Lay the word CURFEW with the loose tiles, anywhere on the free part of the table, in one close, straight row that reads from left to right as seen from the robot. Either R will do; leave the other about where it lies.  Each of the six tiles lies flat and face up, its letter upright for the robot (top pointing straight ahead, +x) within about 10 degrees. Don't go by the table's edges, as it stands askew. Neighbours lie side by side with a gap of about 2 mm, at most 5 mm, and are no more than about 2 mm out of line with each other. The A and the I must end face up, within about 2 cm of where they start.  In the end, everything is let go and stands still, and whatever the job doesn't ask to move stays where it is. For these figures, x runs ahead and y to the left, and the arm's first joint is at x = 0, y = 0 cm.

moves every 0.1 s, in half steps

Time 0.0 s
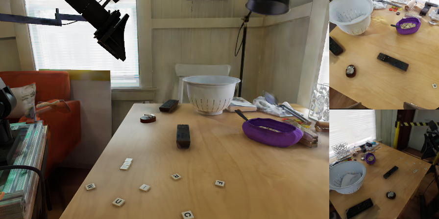C516 R465508421566569530540502408073

R521510481
R541522462499504502500
R558532447
R566544448497504503491
R566550453498504506491
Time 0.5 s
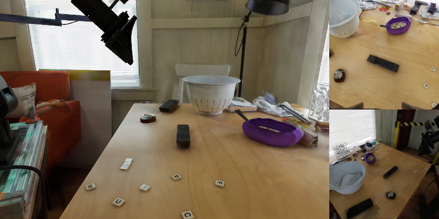C516 R474511411567569526534502406063

R565552455498504506500
R550542466
R552538465499506504494
R556536463499508502495
R566542453499512504500
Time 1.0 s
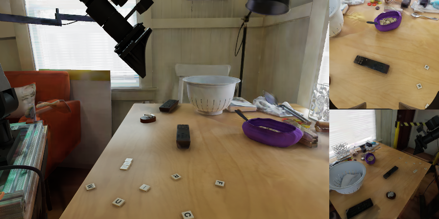C516 R483519403566572521527503404057

R554538462497510503500
R554540462499512504496
R556540460499514504500
R564544449499520504500
R553542453499518504500
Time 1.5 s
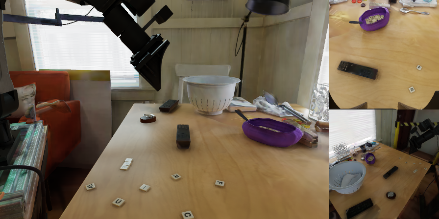C516 R494526394565574514518503402053

R551546453498520506496
R552548455499522507500
R562552445498526509500
R550548451499524507500
R546554450498526509495
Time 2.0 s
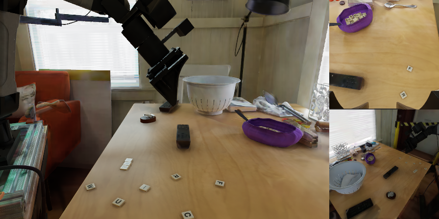C516 R504534386563577506506503400047

R545556451500528510495
R557562446500532510500
R545558451500528510505
R539562449500530513495
R539564449500530513495
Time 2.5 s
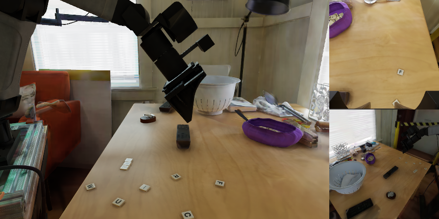C516 R514542378561579496491502400037

R547570445501532514500
R525566456501526514500
R517576457502528517500
R513578459502528520500
R519570461502526517500
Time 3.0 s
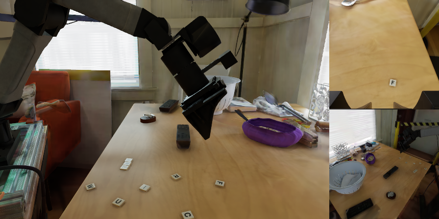C516 R524550370558581488476502403037

R512574463502526517500
R501572467503524518500
R499568473503520518500
R495560478502516517500
R489558481502514517500
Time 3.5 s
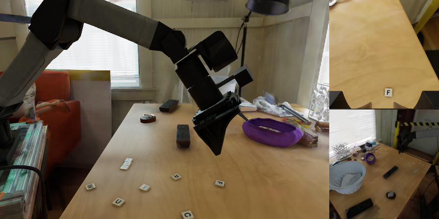C516 R529557365554583483466502406037

R486554486501512514500
R486554486501510514500
R486554486501510514500
R487552487501510514500
R486552489501508511500
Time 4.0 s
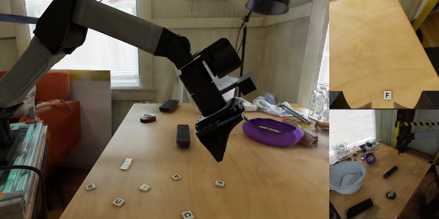C516 R530560364552584482463502407037

R483554489501508511500
R482550491501506511500
R483548489501506511500
R482548491501506511500
R483548492501506511500
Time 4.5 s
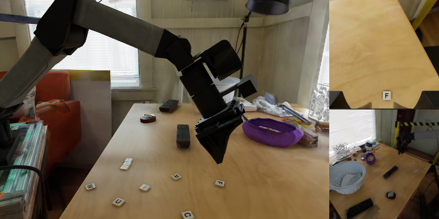C516 R530561364551584481462502407037

R483546492501504511500
R483544492501504511500
R485540493500504510500
R488524496499504507500
R491508498
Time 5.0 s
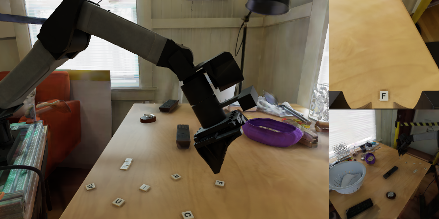C516 R528566362547586480460501408037

R494500501
R495500503
R495500503
R495500503
R496500502
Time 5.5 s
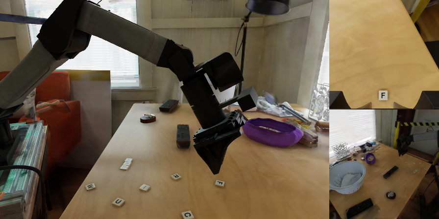C516 R528567362547586480460501408037

hold
R500496503
R502496501
R502496501
R502496501
R502496501
R502496501
R503494500
R503494500
R503494500
R503494500
R507508498
R508518496
R511526496500498497500
R511526496
R511534496
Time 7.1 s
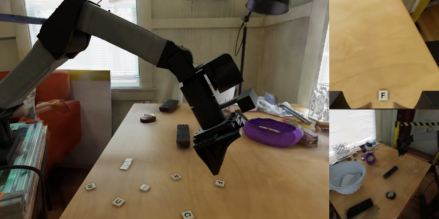C516 R528567362547586480460501408037

R509540495
R509544495
R507548495
R505548497
R505544497
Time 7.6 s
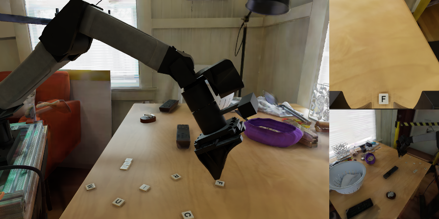C516 R529570362547586480460501408037

R504538495
R504534495
R503532497
R503530497
R503530497
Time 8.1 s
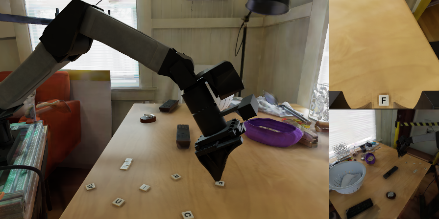C516 R529571362548586480460501408037

R501530496
R501526496
R500518497
R501504498
R504496501
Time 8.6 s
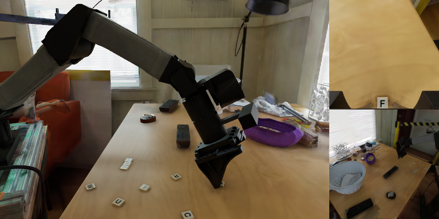C516 R529575362546586480460500408037

R503496500
R503496500501498498473
R503496500501498498473
R503496500501498498484
hold
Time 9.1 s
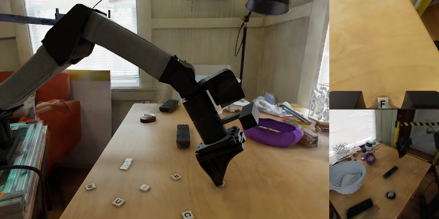C516 R529575361547586481461501408015

hold
hold
R510452500498500490506
R520410498497500482500
R505388507496490479500
R491368518496478476500
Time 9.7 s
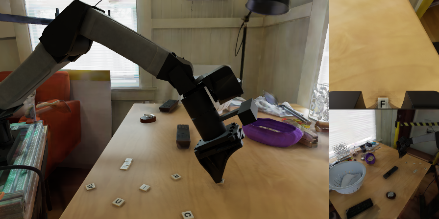C516 R528571362549585482463501407015

R481372523496472476500
R483388525495470478500
R484412526495470481500
R477432528495470483500
R458452536496462489500
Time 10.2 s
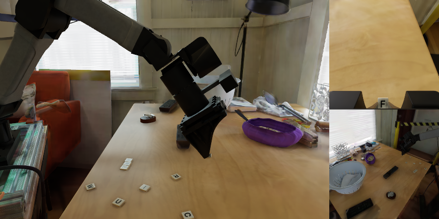C516 R520559366557582490479502402015

R446462541495454491500
R461460535495462491500
R463462537495458491500
R460464540493456489500
R464468535495462491500
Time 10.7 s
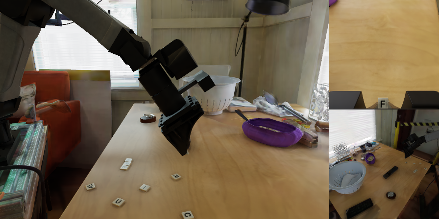C516 R507560372555583503503501400015

R457472540495458491500
R456476544493454489500
R461476538495460491500
R463488539495462493500
R471494536496464492500
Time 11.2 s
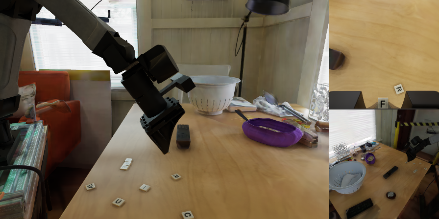C516 R497563378552584514526500403015

R465502534495466493500
R469500529497470495500
R487496523497478495500
R501492514498486493500
R507492511498492493500
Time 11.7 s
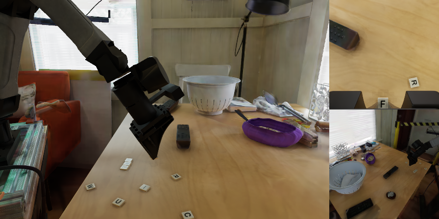C516 R490568381548586520539500408015

R505498509499494494500
R501504508501496498500
R498506509
R498510509502496501500
R495516509500496503500
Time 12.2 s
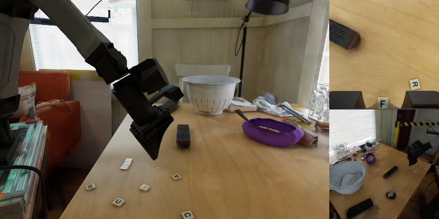C516 R490569382548585521540500408015

R495516509
R497508507
R499502507
R501498508
R499498507
R499500507
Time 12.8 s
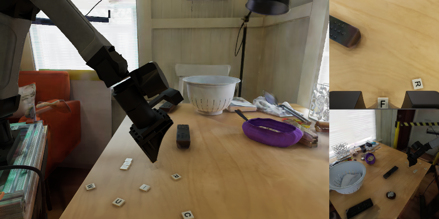C516 R490571382547586521541500409015

R501500506
R500498503
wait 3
R502504501
R502510501
R500514500
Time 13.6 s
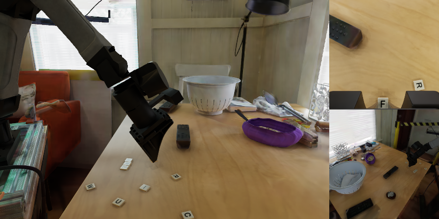C516 R490571382547585522541500409015

R500520500
R497524500
R498518499
R498510499
R501504498
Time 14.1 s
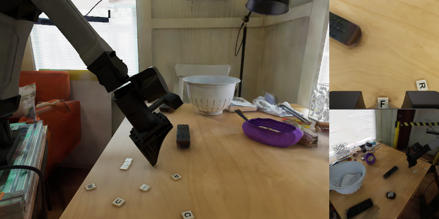C516 R490574383547586522542500409015

hold
R500504500
R500504500
R500504500
R498504499
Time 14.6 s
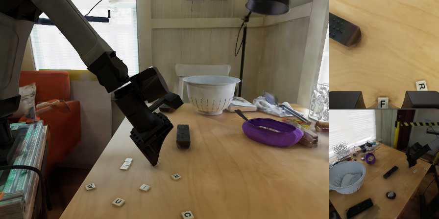C516 R490574383547585522542500409015

hold
hold
hold
hold
R498500499500500500534
R500500500500500500534
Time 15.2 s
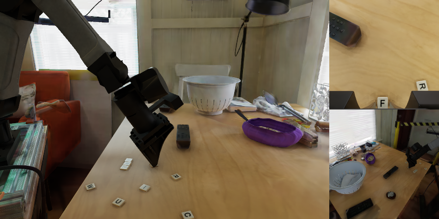C516 R490574383547586522542500409035

R500500500500500500524
hold
hold
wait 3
R511468499499500492500
R520438498498500483500
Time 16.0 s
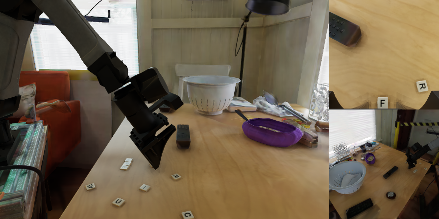C516 R490574383547586522542500409048

R520438498498500483500
R520442498500500484500
R508456499499518492500
R498470499497534497500
R494470498497550500500
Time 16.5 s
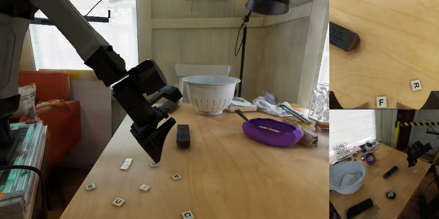C516 R490570383551584518535498407048

R493468499497558500500
R495466493497562500500
R493468489497566500500
R489472488499568502495
R483472489499568504495
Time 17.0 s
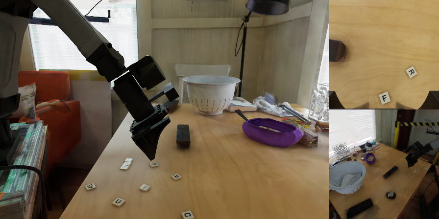C516 R489569384551586500504498400042

R481474492499568504500
R482470491499566504500
R486466491500566503500
R492464491500566500500
R493464492501566498500
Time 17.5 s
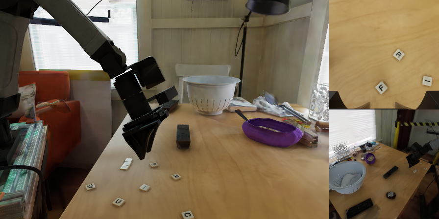C516 R485569384542589483469497405042

R489468494501566498500
R487472494502566501500
R487474494502566501500
R487478494503566503495
R484484495503566503495
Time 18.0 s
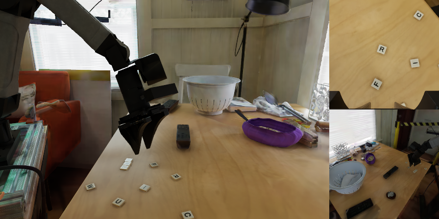C516 R483566383534590472438499422037

R480490496503566505500
R477492497503564505500
R478492498503564505500
R478490498503564503500
R480490499503566503500
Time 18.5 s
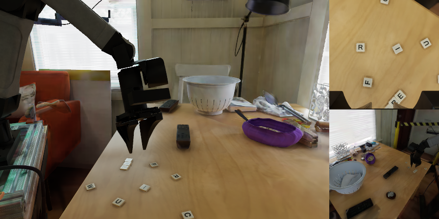C516 R479566384519592466414499449037

R480490499503566503500
R483490499503564503500
R483492499503564500500
R483492499503564500500
R483494499503564500500
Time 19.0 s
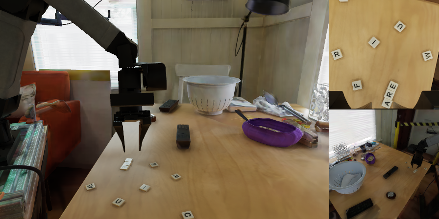C516 R475567384505594465402499482037

R486496499504564498500
R486496501505564497500
R493494502505548497500
R494500501503538497500
R496504499503532497500
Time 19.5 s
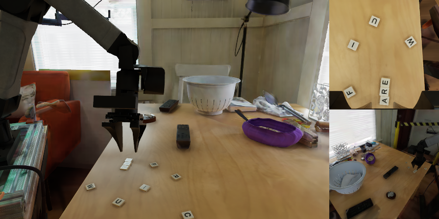C516 R473568385497594467401500510037

R497504497501524498500
R495502496502518501500
R494500495502512501500
R494498495500510503500
R495498496499508502500
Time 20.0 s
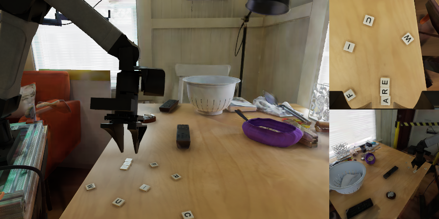C516 R473568385495595468401501517037

R494498498499506502500
R495498496
R497498497
hold
hold
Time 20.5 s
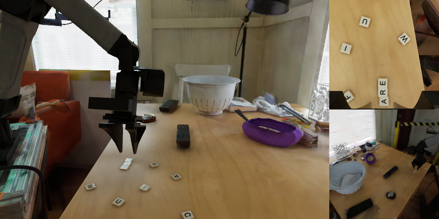C516 R473568385494594468402500520037

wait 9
R501510496
R500518490
R499526489
R499524492
R499524494
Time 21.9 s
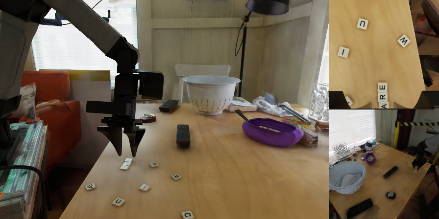C516 R472570383494595468402501521037

R501524496
R499528494
R498528493498498499500
R498526496
R500524497
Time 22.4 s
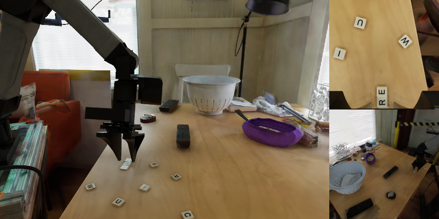C516 R472573383494595468402501521037

R504518498
R504514498
R501512498
R498510499
R498510499
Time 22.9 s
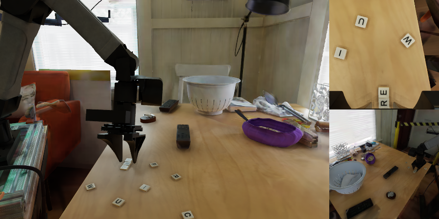C516 R473574383495595468402502521037

R497510497
R496508499
R497506500
hold
hold
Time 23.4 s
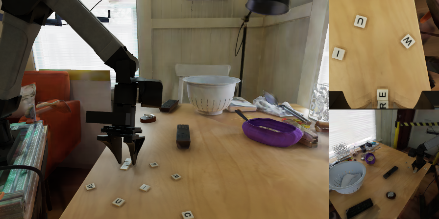C516 R472575382495594467402502521037

hold
R502500501500500500473
R502500501500500500473
R503500500500500500485
R504500501
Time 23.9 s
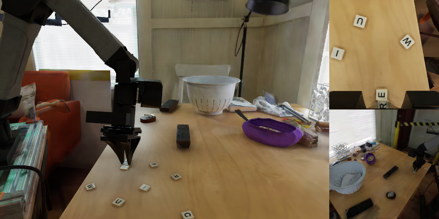C516 R472575382494594467402501520015

R504500501
R504500501
R523454500501500483506
R543408501501500467500
R546398501501500464500
R540398501501500464500
R527434501501496480500
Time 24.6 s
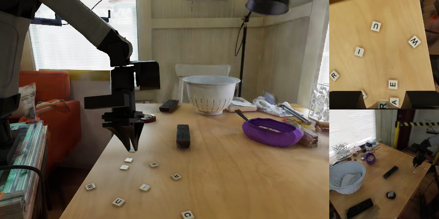C516 R477565382507594468403514520015

R516464503502492491500
R518486507500476500500
R525494510499462504500
R534504512498450509500
R536512513498444512500
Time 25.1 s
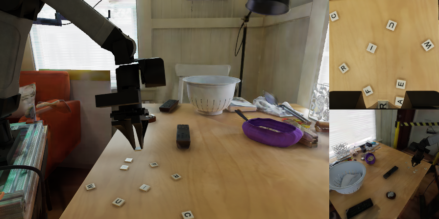C516 R481565383510594468401512504015

R533516516498440512500
R530514517498442512500
R521506515501456508500
R520504516501460506500
R517504517502466504500
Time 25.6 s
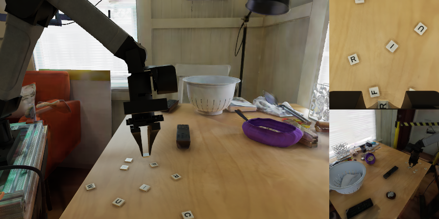C516 R486570384512594468403505477015

R517504517502468504500
R517506517502472504500
R516502515500474503500
R514502514502478501500
R513502513502482501500
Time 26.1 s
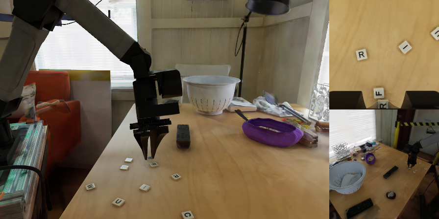C516 R487573385513594469407501463015

R511500512503486500500
R510496510503490500500
R507490511504492498500
R507490511504494498500
R507490511504496498500
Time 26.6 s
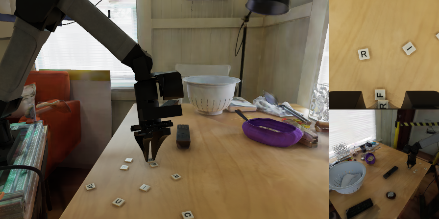C516 R488574385514594469408500460015

R506490512
R504490511
R504492508
R499494504
R499494502
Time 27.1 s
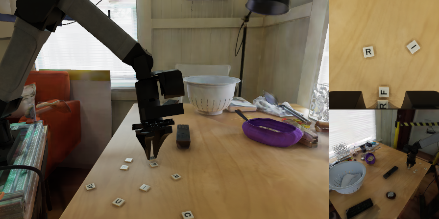C516 R489573386515594471409502459015

R497496500
R496496499
R497496497
R498496499
R498496499
R500496500
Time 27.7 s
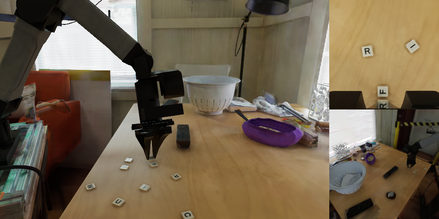C516 R488573386514595471409501459015

R501496498
R501496498
R501496498
R501496498
R503496500
R501496498
R501496498
R501496498
R501496498
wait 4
R500508500
R500514500
R500516500
R500516500
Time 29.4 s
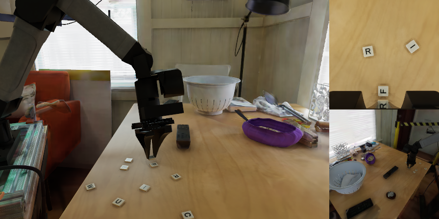C516 R489573386515595471409502459015

R500516500
R498516499
R498516499
R496516499
R494516501
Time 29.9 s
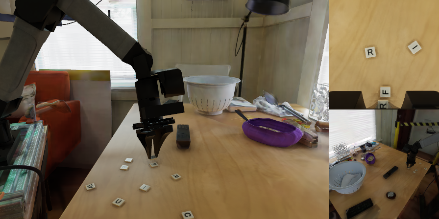C516 R490573386516594471409503459015

R493516499
R493512499
R494512498
R493510499
R496508499
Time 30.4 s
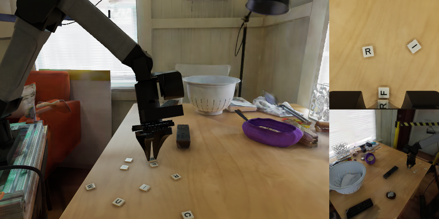C516 R489574386515594471409502459015

hold
hold
hold
hold
R500498500500500500534
R500498500500500500534
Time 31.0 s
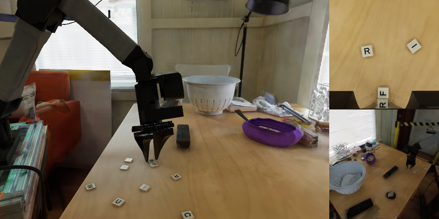C516 R489575386515595471409502459035

R500498500500500500524
hold
hold
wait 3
R512468502500500490500
R523436500501500480500
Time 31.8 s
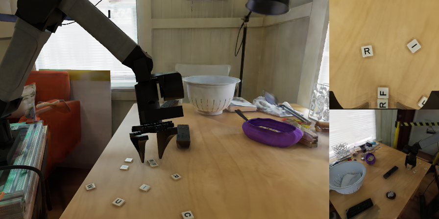C516 R489574386515595471409502459048

R520424498501506480500
R515416494500512477500
R496424489501528483495
R473436483502542488495
R448460478503552497495
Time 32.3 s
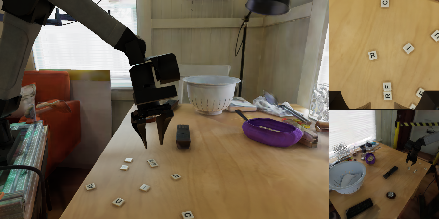C516 R489563386521593470406511469041

R438476475503558503500
R436488471503562505500
R437494470506564505500
R446498474505556504496
R456500478503548503500
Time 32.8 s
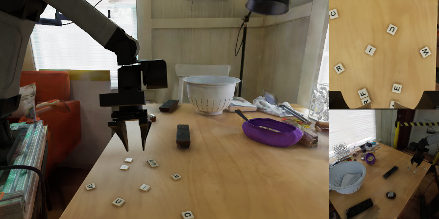C516 R478565381505594467400506502036

R469502485503540500500
R472502487503534500500
R479498491501526498500
R487500494503518500500
R491502498503512500500
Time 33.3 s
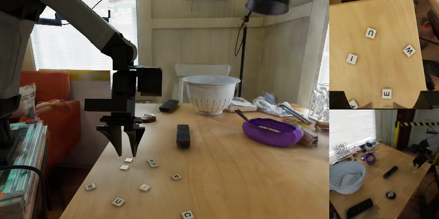C516 R473568379497594467402503517035

R493506499503510500500
R490512500503508503500
R490514500503506503500
R493518499502506504500
R493520499502506504500
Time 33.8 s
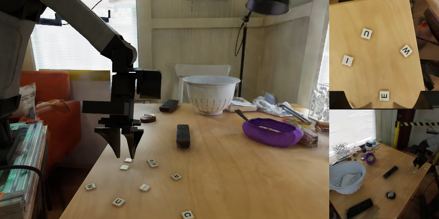C516 R472569379495594467402502519035

R496516499503506503500
R498508499
hold
hold
hold
hold
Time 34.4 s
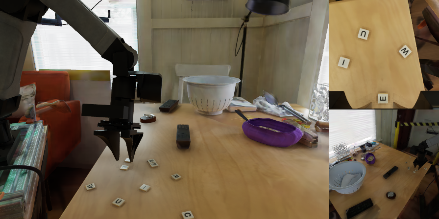C516 R471571378493594467402500521035

hold
hold
hold
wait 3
R498506499
R498512496
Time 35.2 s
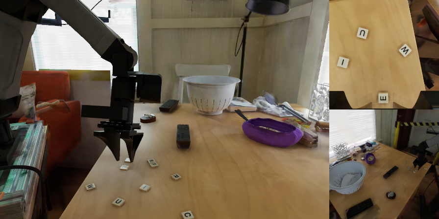C516 R471571379494595468402501522035

R498518496
R498516496
R501516496
R503514497
R504512498
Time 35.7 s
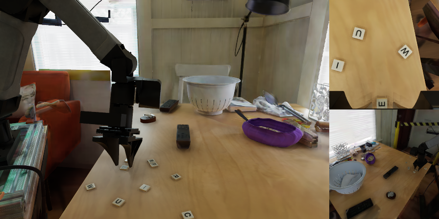C516 R471574378493595468403500523035

R503508500
R503504500
hold
hold
hold
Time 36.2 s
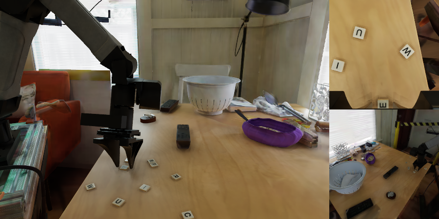C516 R471575378494595468403501523035

hold
R498500499499498502475
R498500499499498502475
R500500500499498502486
hold
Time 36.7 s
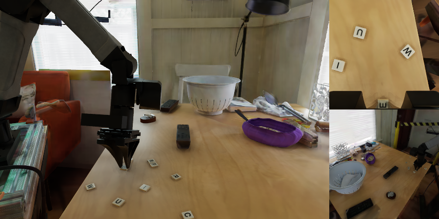C516 R471575378494595468403501522015

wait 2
R517454498499498486506
R537410499498500470500
R540398499498500465500
R540398499498500465500
R532436498498490480500
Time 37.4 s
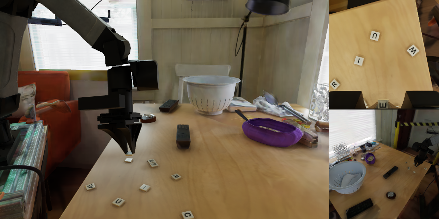C516 R476564378506594468403514521015

R528472497499480494500
R538490497499466502500
R549500496499456504500
R554508497499448507500
R554512497499446507500
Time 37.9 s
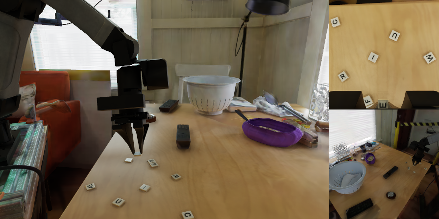C516 R481565377508595468400508499015

R555510498498444506500
R555508498497446503500
R547504499499458502500
R540504499498466499500
R534502499498472499500
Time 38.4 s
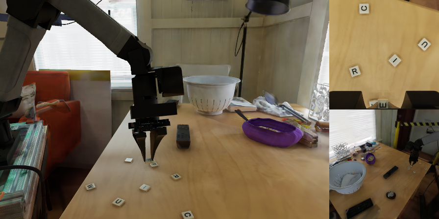C516 R487570377510595470404501472015

R533502501500476497500
R534502502500478497500
R534500502501482496500
R532500502501484493500
R529502503501488493500
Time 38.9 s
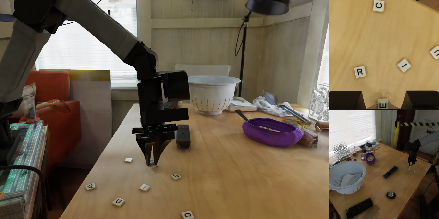C516 R490573376511595470408498461015

R526500503501492493500
R523498503502496494500
R523492503502498491500
R525488505502498491500
R525486505502498491500
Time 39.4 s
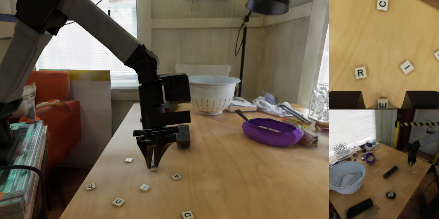C516 R490574376511595470409497458015

R522486505502500491500
R520488504502500491500
R513492503502500494500
R506494502
R504494501
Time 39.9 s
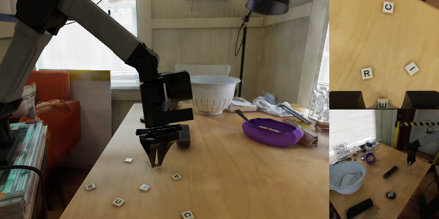C516 R492573377514595471409501458015

R503494500
R503494500
R503494500
R501496498
R500496500
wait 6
R498504499
R498510499
R499514502
R497514500
R494514501
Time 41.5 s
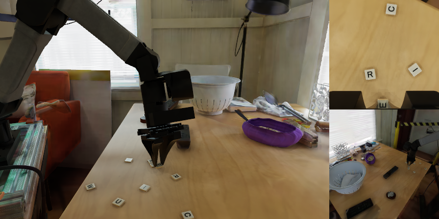C516 R494573377516594471409503458015

R490514500
R489514501
R489514501
R487514500
R490512500
R490510500
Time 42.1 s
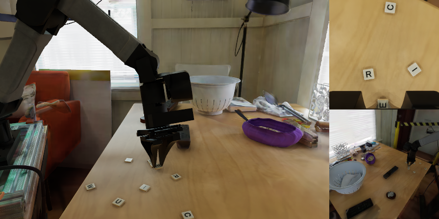C516 R493574377516594471409502458015

R496506499
R496506499
R497504500
R499504502
R498504499
R498504499
R498504499
R499504502
R499504502
hold
R498504499
R498504499
R498504499
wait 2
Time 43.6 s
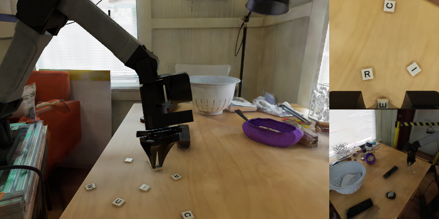C516 R493574377515595471409501458015

hold
hold
hold
R500500500500500500534
R500500500500500500534
R500500500500500500524
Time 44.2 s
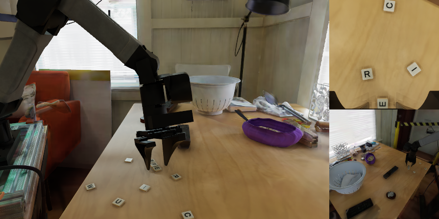C516 R493574377515595471409501458046

hold
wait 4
R510468500499500492500
R521438499498500483500
R514426486498492480500
R507414472498484480500
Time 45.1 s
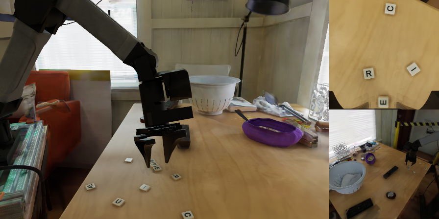C516 R493571376518594471410503457048

R493418451497470482494
R482430434496460486494
R479448440498462490500
R475462441497456495500
R474470443497450495500
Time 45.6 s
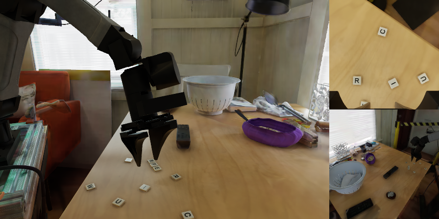C516 R487565364525593474419505441042

R478472454497454495500
R474474446494454495494
R477474440492450494494
R480474448493454492500
R480484448493458492500
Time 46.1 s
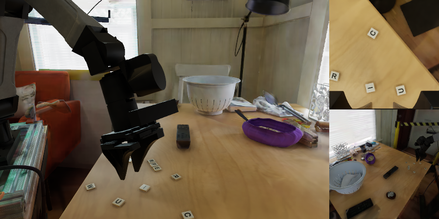C516 R479566353527594480435502424036

R487490456493460492500
R489494463495462493500
R492492465495468493500
R498490470495472493500
R501494483497480495500
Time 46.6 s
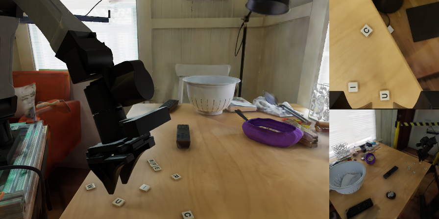C516 R474568347529594483450500414036

R502498491498486496500
R503504497500490497500
R501508498501494498500
R498512499
R497518497502498501500
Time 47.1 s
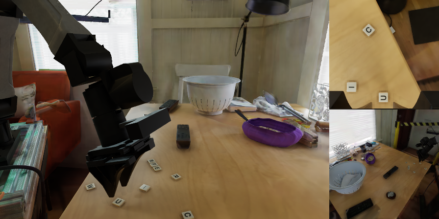C516 R474570346530594485454500411036

R496514499
R500508497
hold
R503498497
R503498497
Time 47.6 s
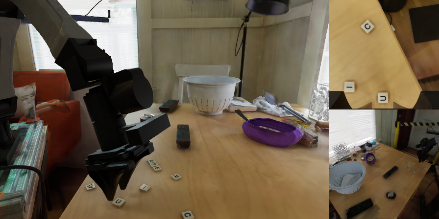C516 R474571346529595485454500411036

R501498496
hold
hold
hold
hold
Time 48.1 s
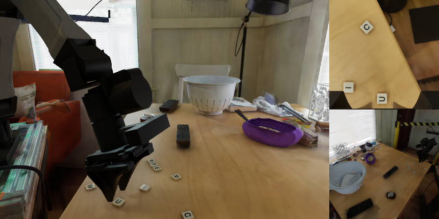C516 R474571346529594485454500411036

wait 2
R503504500
R503510500
R506516499
R503516500
R503522500
R502522501
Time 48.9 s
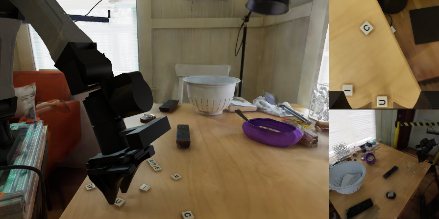C516 R474573346530594485454501411036

R502520501
R502514501
R502508501
R502506501
R502506501
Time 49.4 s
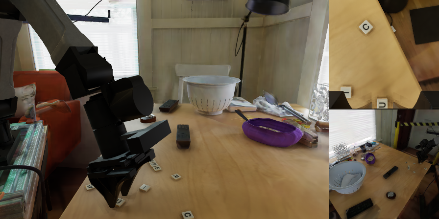C516 R475574346530594485454501411036

R499506502
R499506502
R499504502
hold
hold
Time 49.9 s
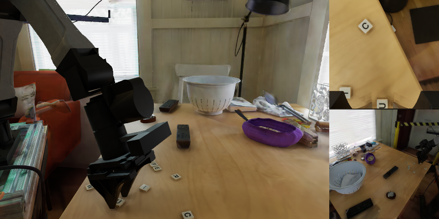C516 R474575346530594485454501411036

hold
hold
R500500500500500500475
R500500500500500500475
R500500500500500500487
hold
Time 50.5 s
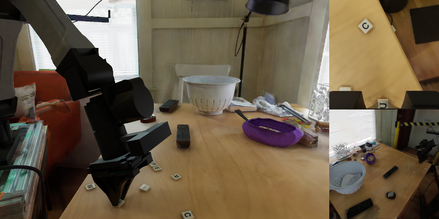C516 R474575346530594485454501411015

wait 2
R513456493494500488506
R528412487489500476500
R533412516489510478500
R538422546493522484500
R528452561496528492500
R518478576502536501500
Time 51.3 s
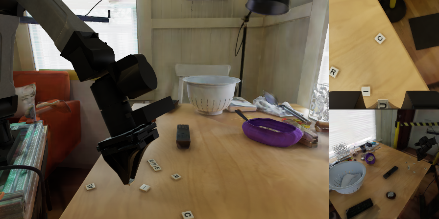C516 R480567353536591480450502414015

R509484574502544504500
R510484570502546504500
R515486571503548503500
R518490574503550503500
R513496573503550505500
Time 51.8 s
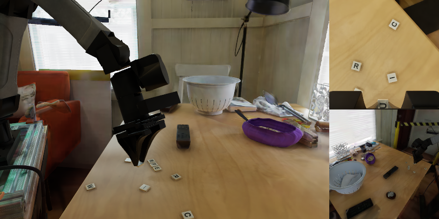C516 R483566369529592476432502426015

R509502574503550505500
R508504573503550505500
R507504565502548504500
R506500546502540504500
R505500535500534503500
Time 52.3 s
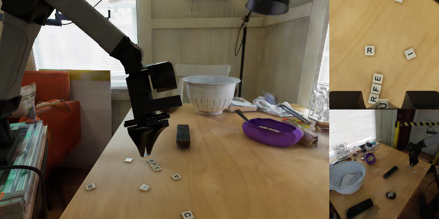C516 R485569384520594473418501443015

R504500527499530502500
R505500522499524502500
R505500519500520500500
R508498519500516500500
R509496518498514499500
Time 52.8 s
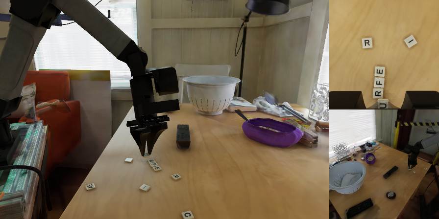C516 R485572389515595472412500453015

R511494514498514499500
R510498510498512499500
R507500508498510499500
R507500503498508499500
R507496501
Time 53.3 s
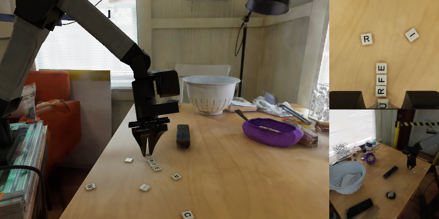C516 R486573391514595472410500457015

R507492501
R507490501
R507490501
R508490499
R507490501
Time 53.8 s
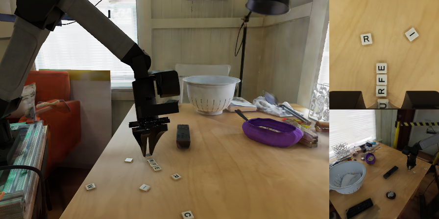C516 R486573391514595471409501458015

R506492499
hold
hold
hold
hold
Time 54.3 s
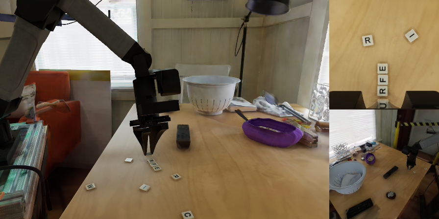C516 R486572391514594470409501459015

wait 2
R502506501
R502512501
R502516501
R502516501
R503512503
R503508503
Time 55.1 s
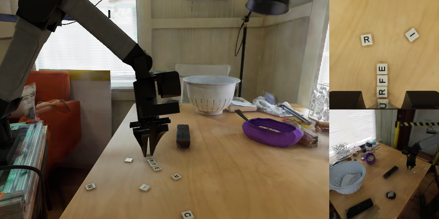C516 R486574391513595470409500459015

R503506503
R502508501
R502506501
R500508500
R497506500
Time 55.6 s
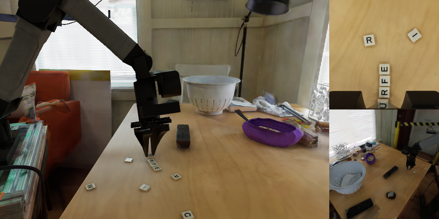C516 R487574391515594470409501459015

R494506501
R493506499
R496502499
R497502500
hold
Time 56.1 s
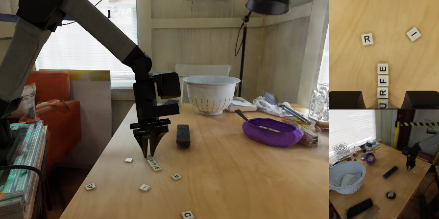C516 R486575391514594470409501459015

hold
R500498500500500500534
R500500500500500500534
R500500500500500500523
hold
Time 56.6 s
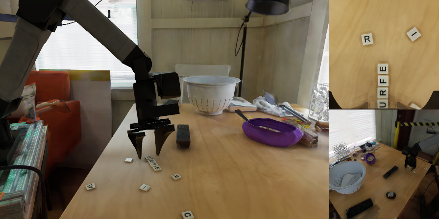C516 R486575391514594470409501459049

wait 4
R512468502500500490500
R523438503501500483500
R523424498502500478500
R522412495502498476500
R497418472501496480496
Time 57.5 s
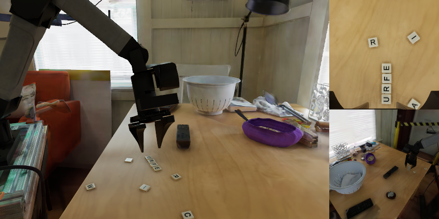C516 R488568391521593471409507459047

R472434452500494484500
R452448435499492492500
R461458443499492494500
R471466450501490493500
R473474457501488493500
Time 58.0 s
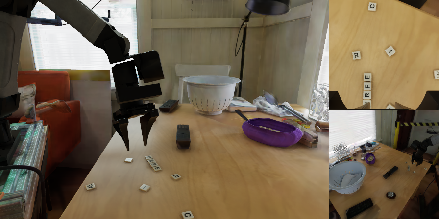C516 R479563380522593470410508458042

R462480454499486494496
R459480449498488496500
R458480443499488494495
R457482439499486494500
R454486437498484496500
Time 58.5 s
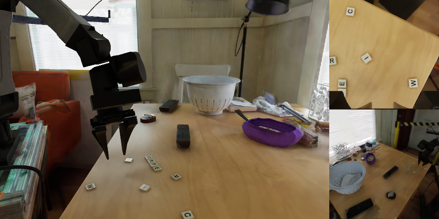C516 R467564369521593470411505456037

R467486452498486496500
R472494459498484496500
R478500464499484494500
R478504464498486496500
R481500466498488496500
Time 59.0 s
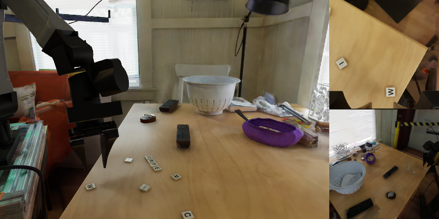C516 R458567361518594470412502452037

R493494474498490493500
R500496484499490494500
R505498491501492496500
R505500497501494496500
R503504497503494497500
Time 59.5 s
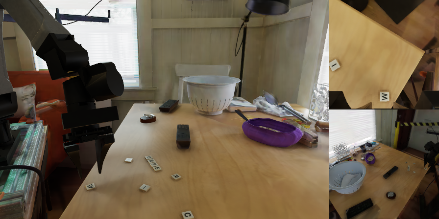C516 R457569359519594470414501450037

R497510497503496500500
R494514498503496503500
R496514499503496503500
R498508499
hold
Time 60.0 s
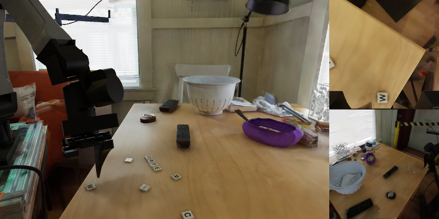C516 R455571359517594471414500449037

R503498497
R503496497
hold
hold
hold
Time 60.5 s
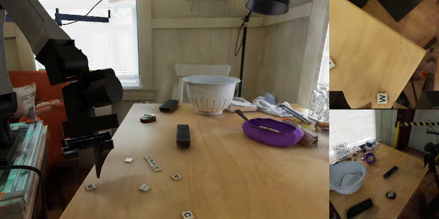C516 R455571359518594472415501448037

hold
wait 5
R503504497
R503510497
R504516495
R503518497
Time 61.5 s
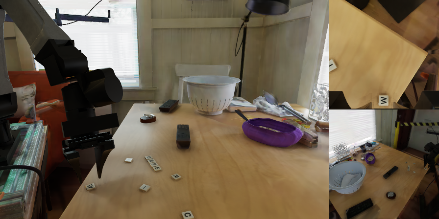C516 R457571358519594472415502448037

R498522499
R496528499
R494526501
R493522502
R495516503
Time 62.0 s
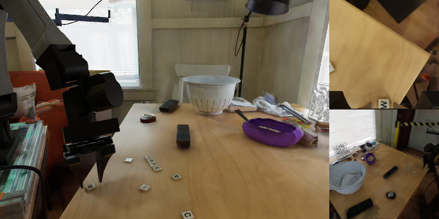C516 R457574358520594472415502448037

R496512502
R493512502
R493512502
R493512502
R495508503
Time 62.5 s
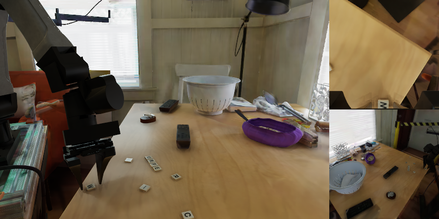C516 R456575358518594472415501448037

R496504502
hold
hold
hold
R500500500500502500474
R500500500500502500474
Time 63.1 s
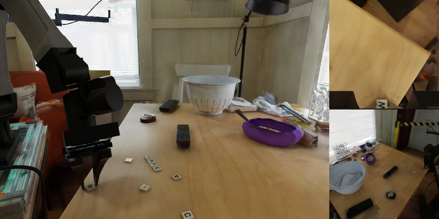C516 R456575358518594472415501448020

R503500500500502500486
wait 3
R519458492494502485506
R538416487490502468500
R564416500491504472500
R583432515494506482500
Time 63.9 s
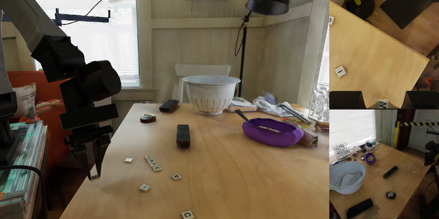C516 R462567357527591469414508449015

R565466519498506496500
R559490529501506506500
R549502529503510513500
R562502532501512514500
R552496524501510508500
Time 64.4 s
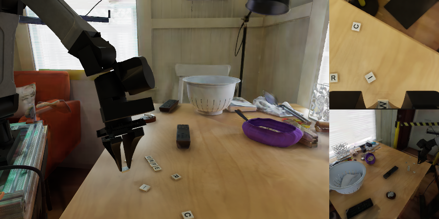C516 R477567363525592470413507451015

R551494529501510508500
R548498526502512510500
R548502523501510511500
R544504522501510508500
R531504522500508510500
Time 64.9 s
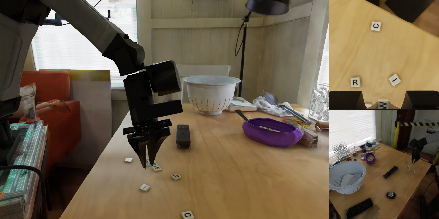C516 R489568368520593471411505455015

R526504519499508507500
R518500512499506507500
R514502509498504506500
R513500506498504506500
R513502506
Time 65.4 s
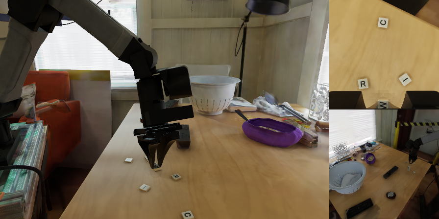C516 R493571371516594471409502458015

R515502507
R512500507
R512502504
R509504502
R507502501
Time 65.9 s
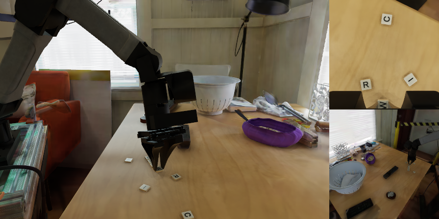C516 R494573372514595471409501459015

R507498501
R508494499
R508492499
R508492499
R508492499
R507494501
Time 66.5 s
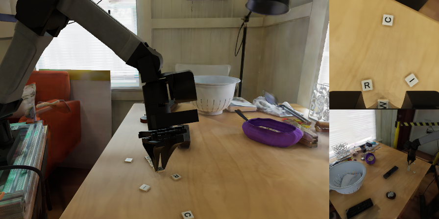C516 R495573372515594470409501458015

hold
hold
R496502499
R496502499
R497502500
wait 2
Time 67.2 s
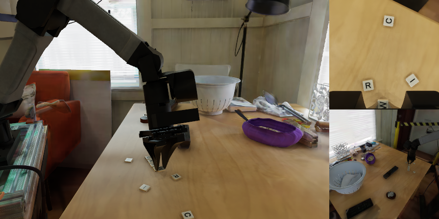C516 R495572372515594470409501458015

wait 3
R500506500
R500512500
R500516500
R500516500
R503512500
R503508500
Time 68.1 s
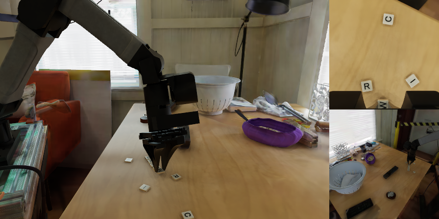C516 R495574372514594470409500458015

R503506500
R503506500
R503506500
R500506500
R497506500
R494506501
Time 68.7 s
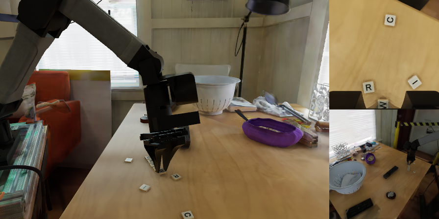C516 R496574372515594470409501458015

R494504501
hold
hold
hold
R500500500500500500534
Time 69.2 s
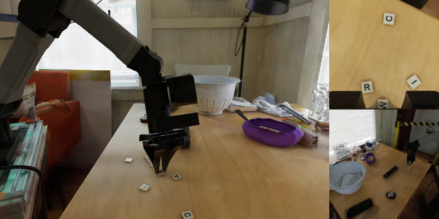C516 R495575372515594470409501458020

R500500500500500500534
R500498500500500500524
hold
hold
hold
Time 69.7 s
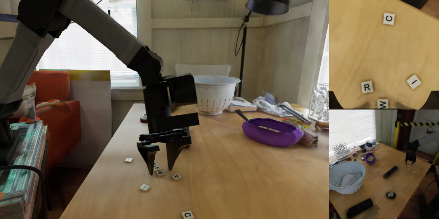C516 R495575372515594470409501458048

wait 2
R510468500499500492500
R520438498498500483500
R521436494500500484500
R522438489499502486500
R527448463500504490495
R532458438501506496495
R536462414500508497500
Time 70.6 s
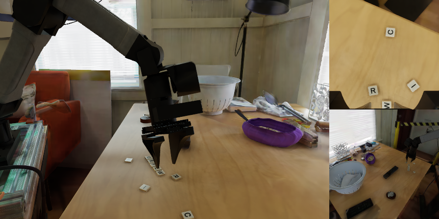C516 R500567366520593468408506461041

R526478426
R513498433502502510500
R506508438504502514500
R515506430506502512500
R510500444505500509500
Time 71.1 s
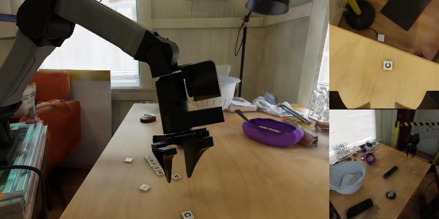C516 R506567351516593467406505468042

R505498443504502508494
R502500453504500508494
R506504461504500508500
R504506473504498508500
R499508479505498507500
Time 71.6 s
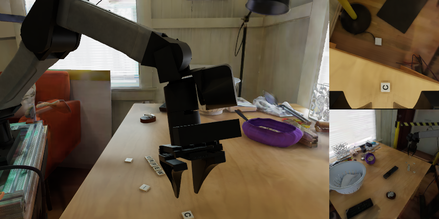C516 R508568341513593467404503471036

R497508482505498507500
R498506483503498505500
R501506483
R501504486
R502508488
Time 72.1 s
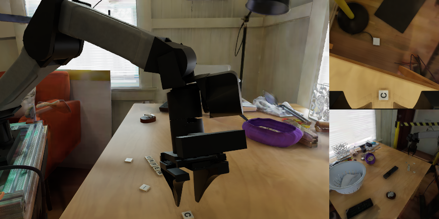C516 R508570338511594467404501472036

R502510491
R501508493
R502504494
R504500495
R504498495
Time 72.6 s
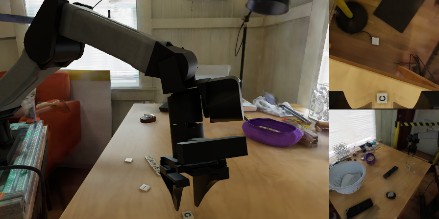C516 R508572337510594468404500472036

R505496497
R505496497
R504496495
hold
hold
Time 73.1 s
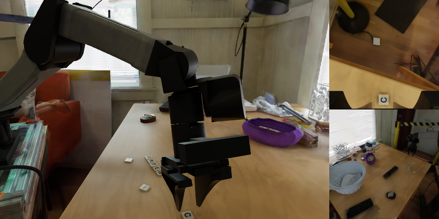C516 R509571336511594468404501471036

hold
hold
hold
hold
hold
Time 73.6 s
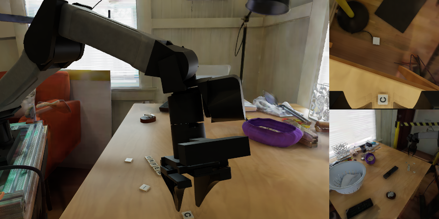C516 R508571336511594469405501470036

R500506500
R501512498
R501518498502502501500
R501518498
R503518497
R501514496
R502508494
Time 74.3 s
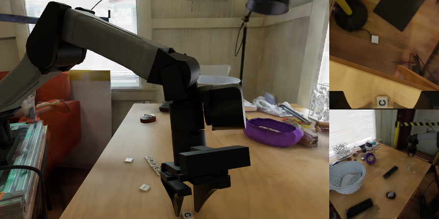C516 R508575337509595470405499470036

R504506495
R504506495
R504506495
R504506495
R504504495
R503506497
R500506500
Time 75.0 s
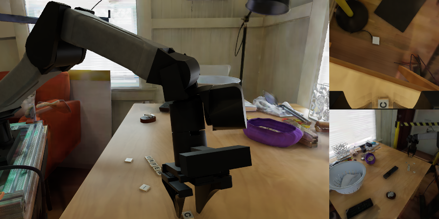C516 R509575336510595469404501471036

R499506502
R496504502
R496502502
hold
hold
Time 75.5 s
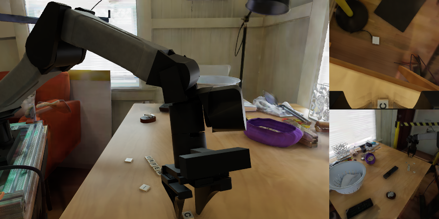C516 R509575336510595469404501471036

hold
R499500502500500500474
R499500502500500500474
R499500502500500500486
hold
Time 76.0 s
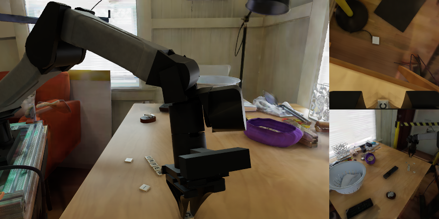C516 R508575336510595469404500471015

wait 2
R510456498496500492506
R521412494492500481500
R511400519492498481500
R503390544494498479500
R504396549494498479500
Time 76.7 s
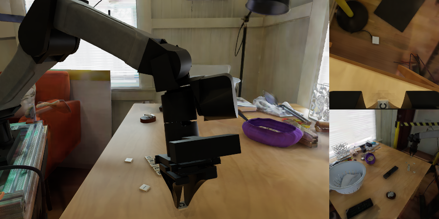C516 R505569338511594469404502471015

R507410565494496479500
R505428573494494482500
R493438579494496485500
R496442559494498485500
R496446556494500485500
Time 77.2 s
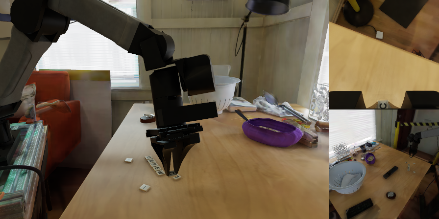C516 R501564354516594470406505466015

R496452559494500485500
R487458570494498488500
R492460555496500489500
R494462562496498489500
R494464562494500488500
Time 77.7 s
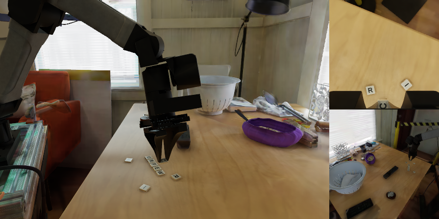C516 R496564367516594471407504463015

R483466571496500489500
R489464558496500489500
R492466561496500489500
R494470562497500487500
R486474571498500490500
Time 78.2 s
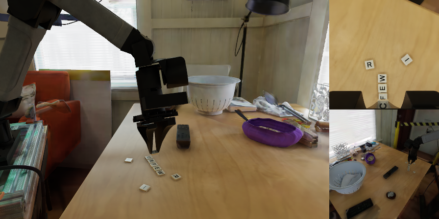C516 R490566381515595472408503460015

R489472558498500490500
R493478556498500490500
R493484546498502490500
R494488542498502490500
R498486534496502492500
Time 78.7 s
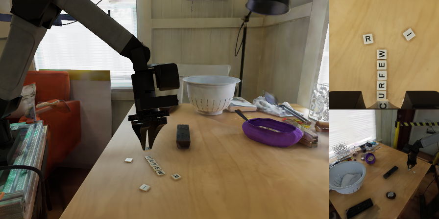C516 R485569392514595472409501458015

R506480528498502490500
R510482516498502490500
R508490506498502493500
R504494501497502495500
R506498499
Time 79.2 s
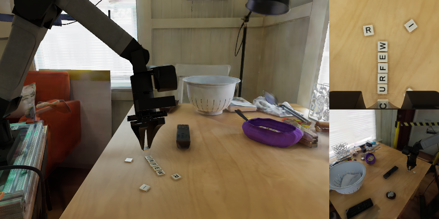C516 R484570395514595473409501459015

R504500501497500497500
R504504501
R503506503496500499500
R503506503
R503502503
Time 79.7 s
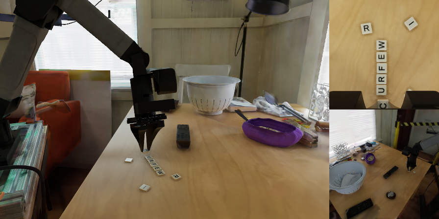C516 R484572396513595473409501459015

R504498501
R507494501
R507494501
R506494499
R506494499
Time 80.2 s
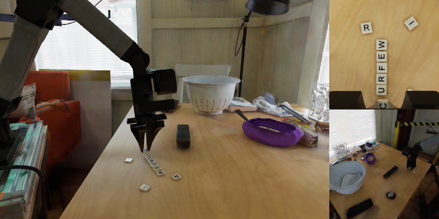C516 R484572396513595472409500459015

R506494499
R506494499
R504494501
R504496501
R504496501
R504496501
R504496501
R504496501
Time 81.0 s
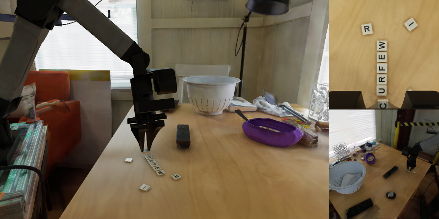C516 R484572396514595471409501459015

R504496501
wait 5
R497506500
R497512500
R497514500
R497518500
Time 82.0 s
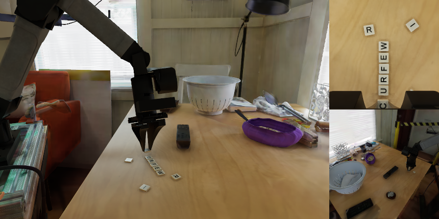C516 R485572396515594471409501459015

R497522500
R496522499
R493520499
R493518499
R491516498
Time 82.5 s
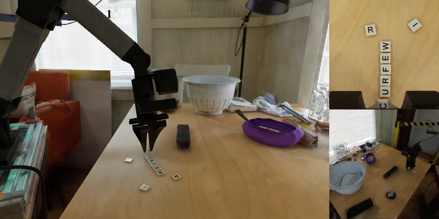C516 R486573396515594471409502459015

R490516500
R490516500
R490516500
R491512498
R496504499
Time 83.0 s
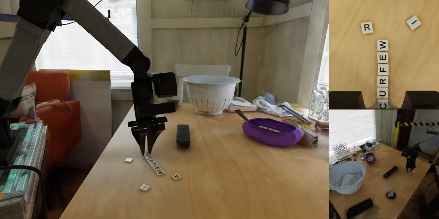C516 R484575396514595471409501459015

hold
hold
hold
R500498500500500500534
R502498501500500500534
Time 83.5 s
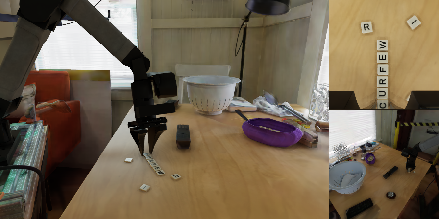C516 R484575396514595471409501459035

R500498500500500500524
hold
hold
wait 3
R512468502502500491500
R523436503502500481500
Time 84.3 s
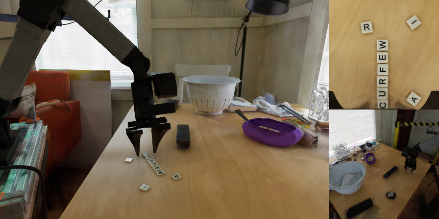C516 R484575396514595471409501459048

R516406513504500483500
R505384522503500484500
R494408523502500494500
R489442520500500503500
R481474511498502509500
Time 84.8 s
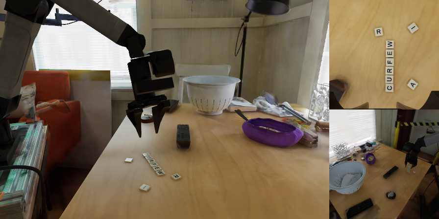C516 R486561399521594472410507458048

R475488505497504513500
R475492508497502513500
R487492507498502509500
R493496505498502506500
hold
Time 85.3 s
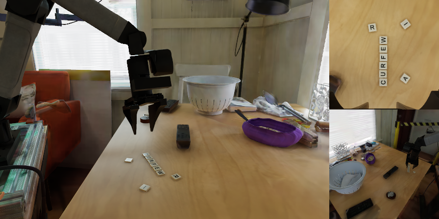C516 R482560400515595471409502458048

hold
hold
R504496501
R504498501
hold
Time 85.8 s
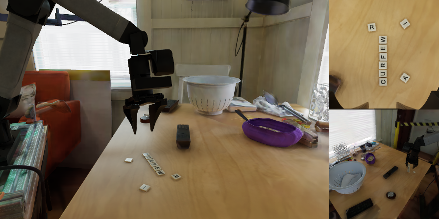C516 R482560400514595471409501459048

hold
hold
hold
hold
hold
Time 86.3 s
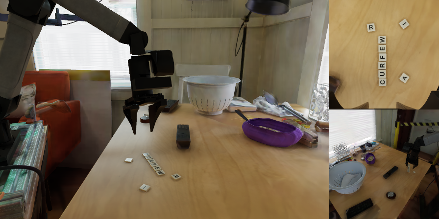C516 R482560400514595470409500459048

hold
hold
hold
hold
hold
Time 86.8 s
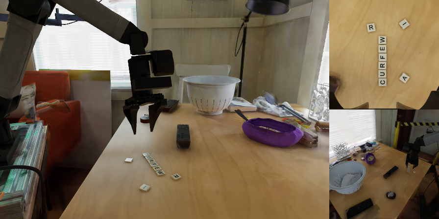C516 R482560400514595470409500459048

hold
hold
hold
hold
hold
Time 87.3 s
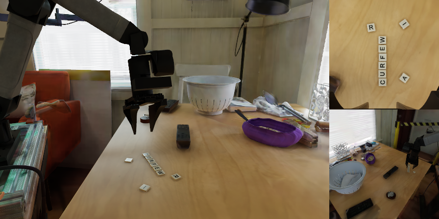C516 R482560400514595470409500459048

done
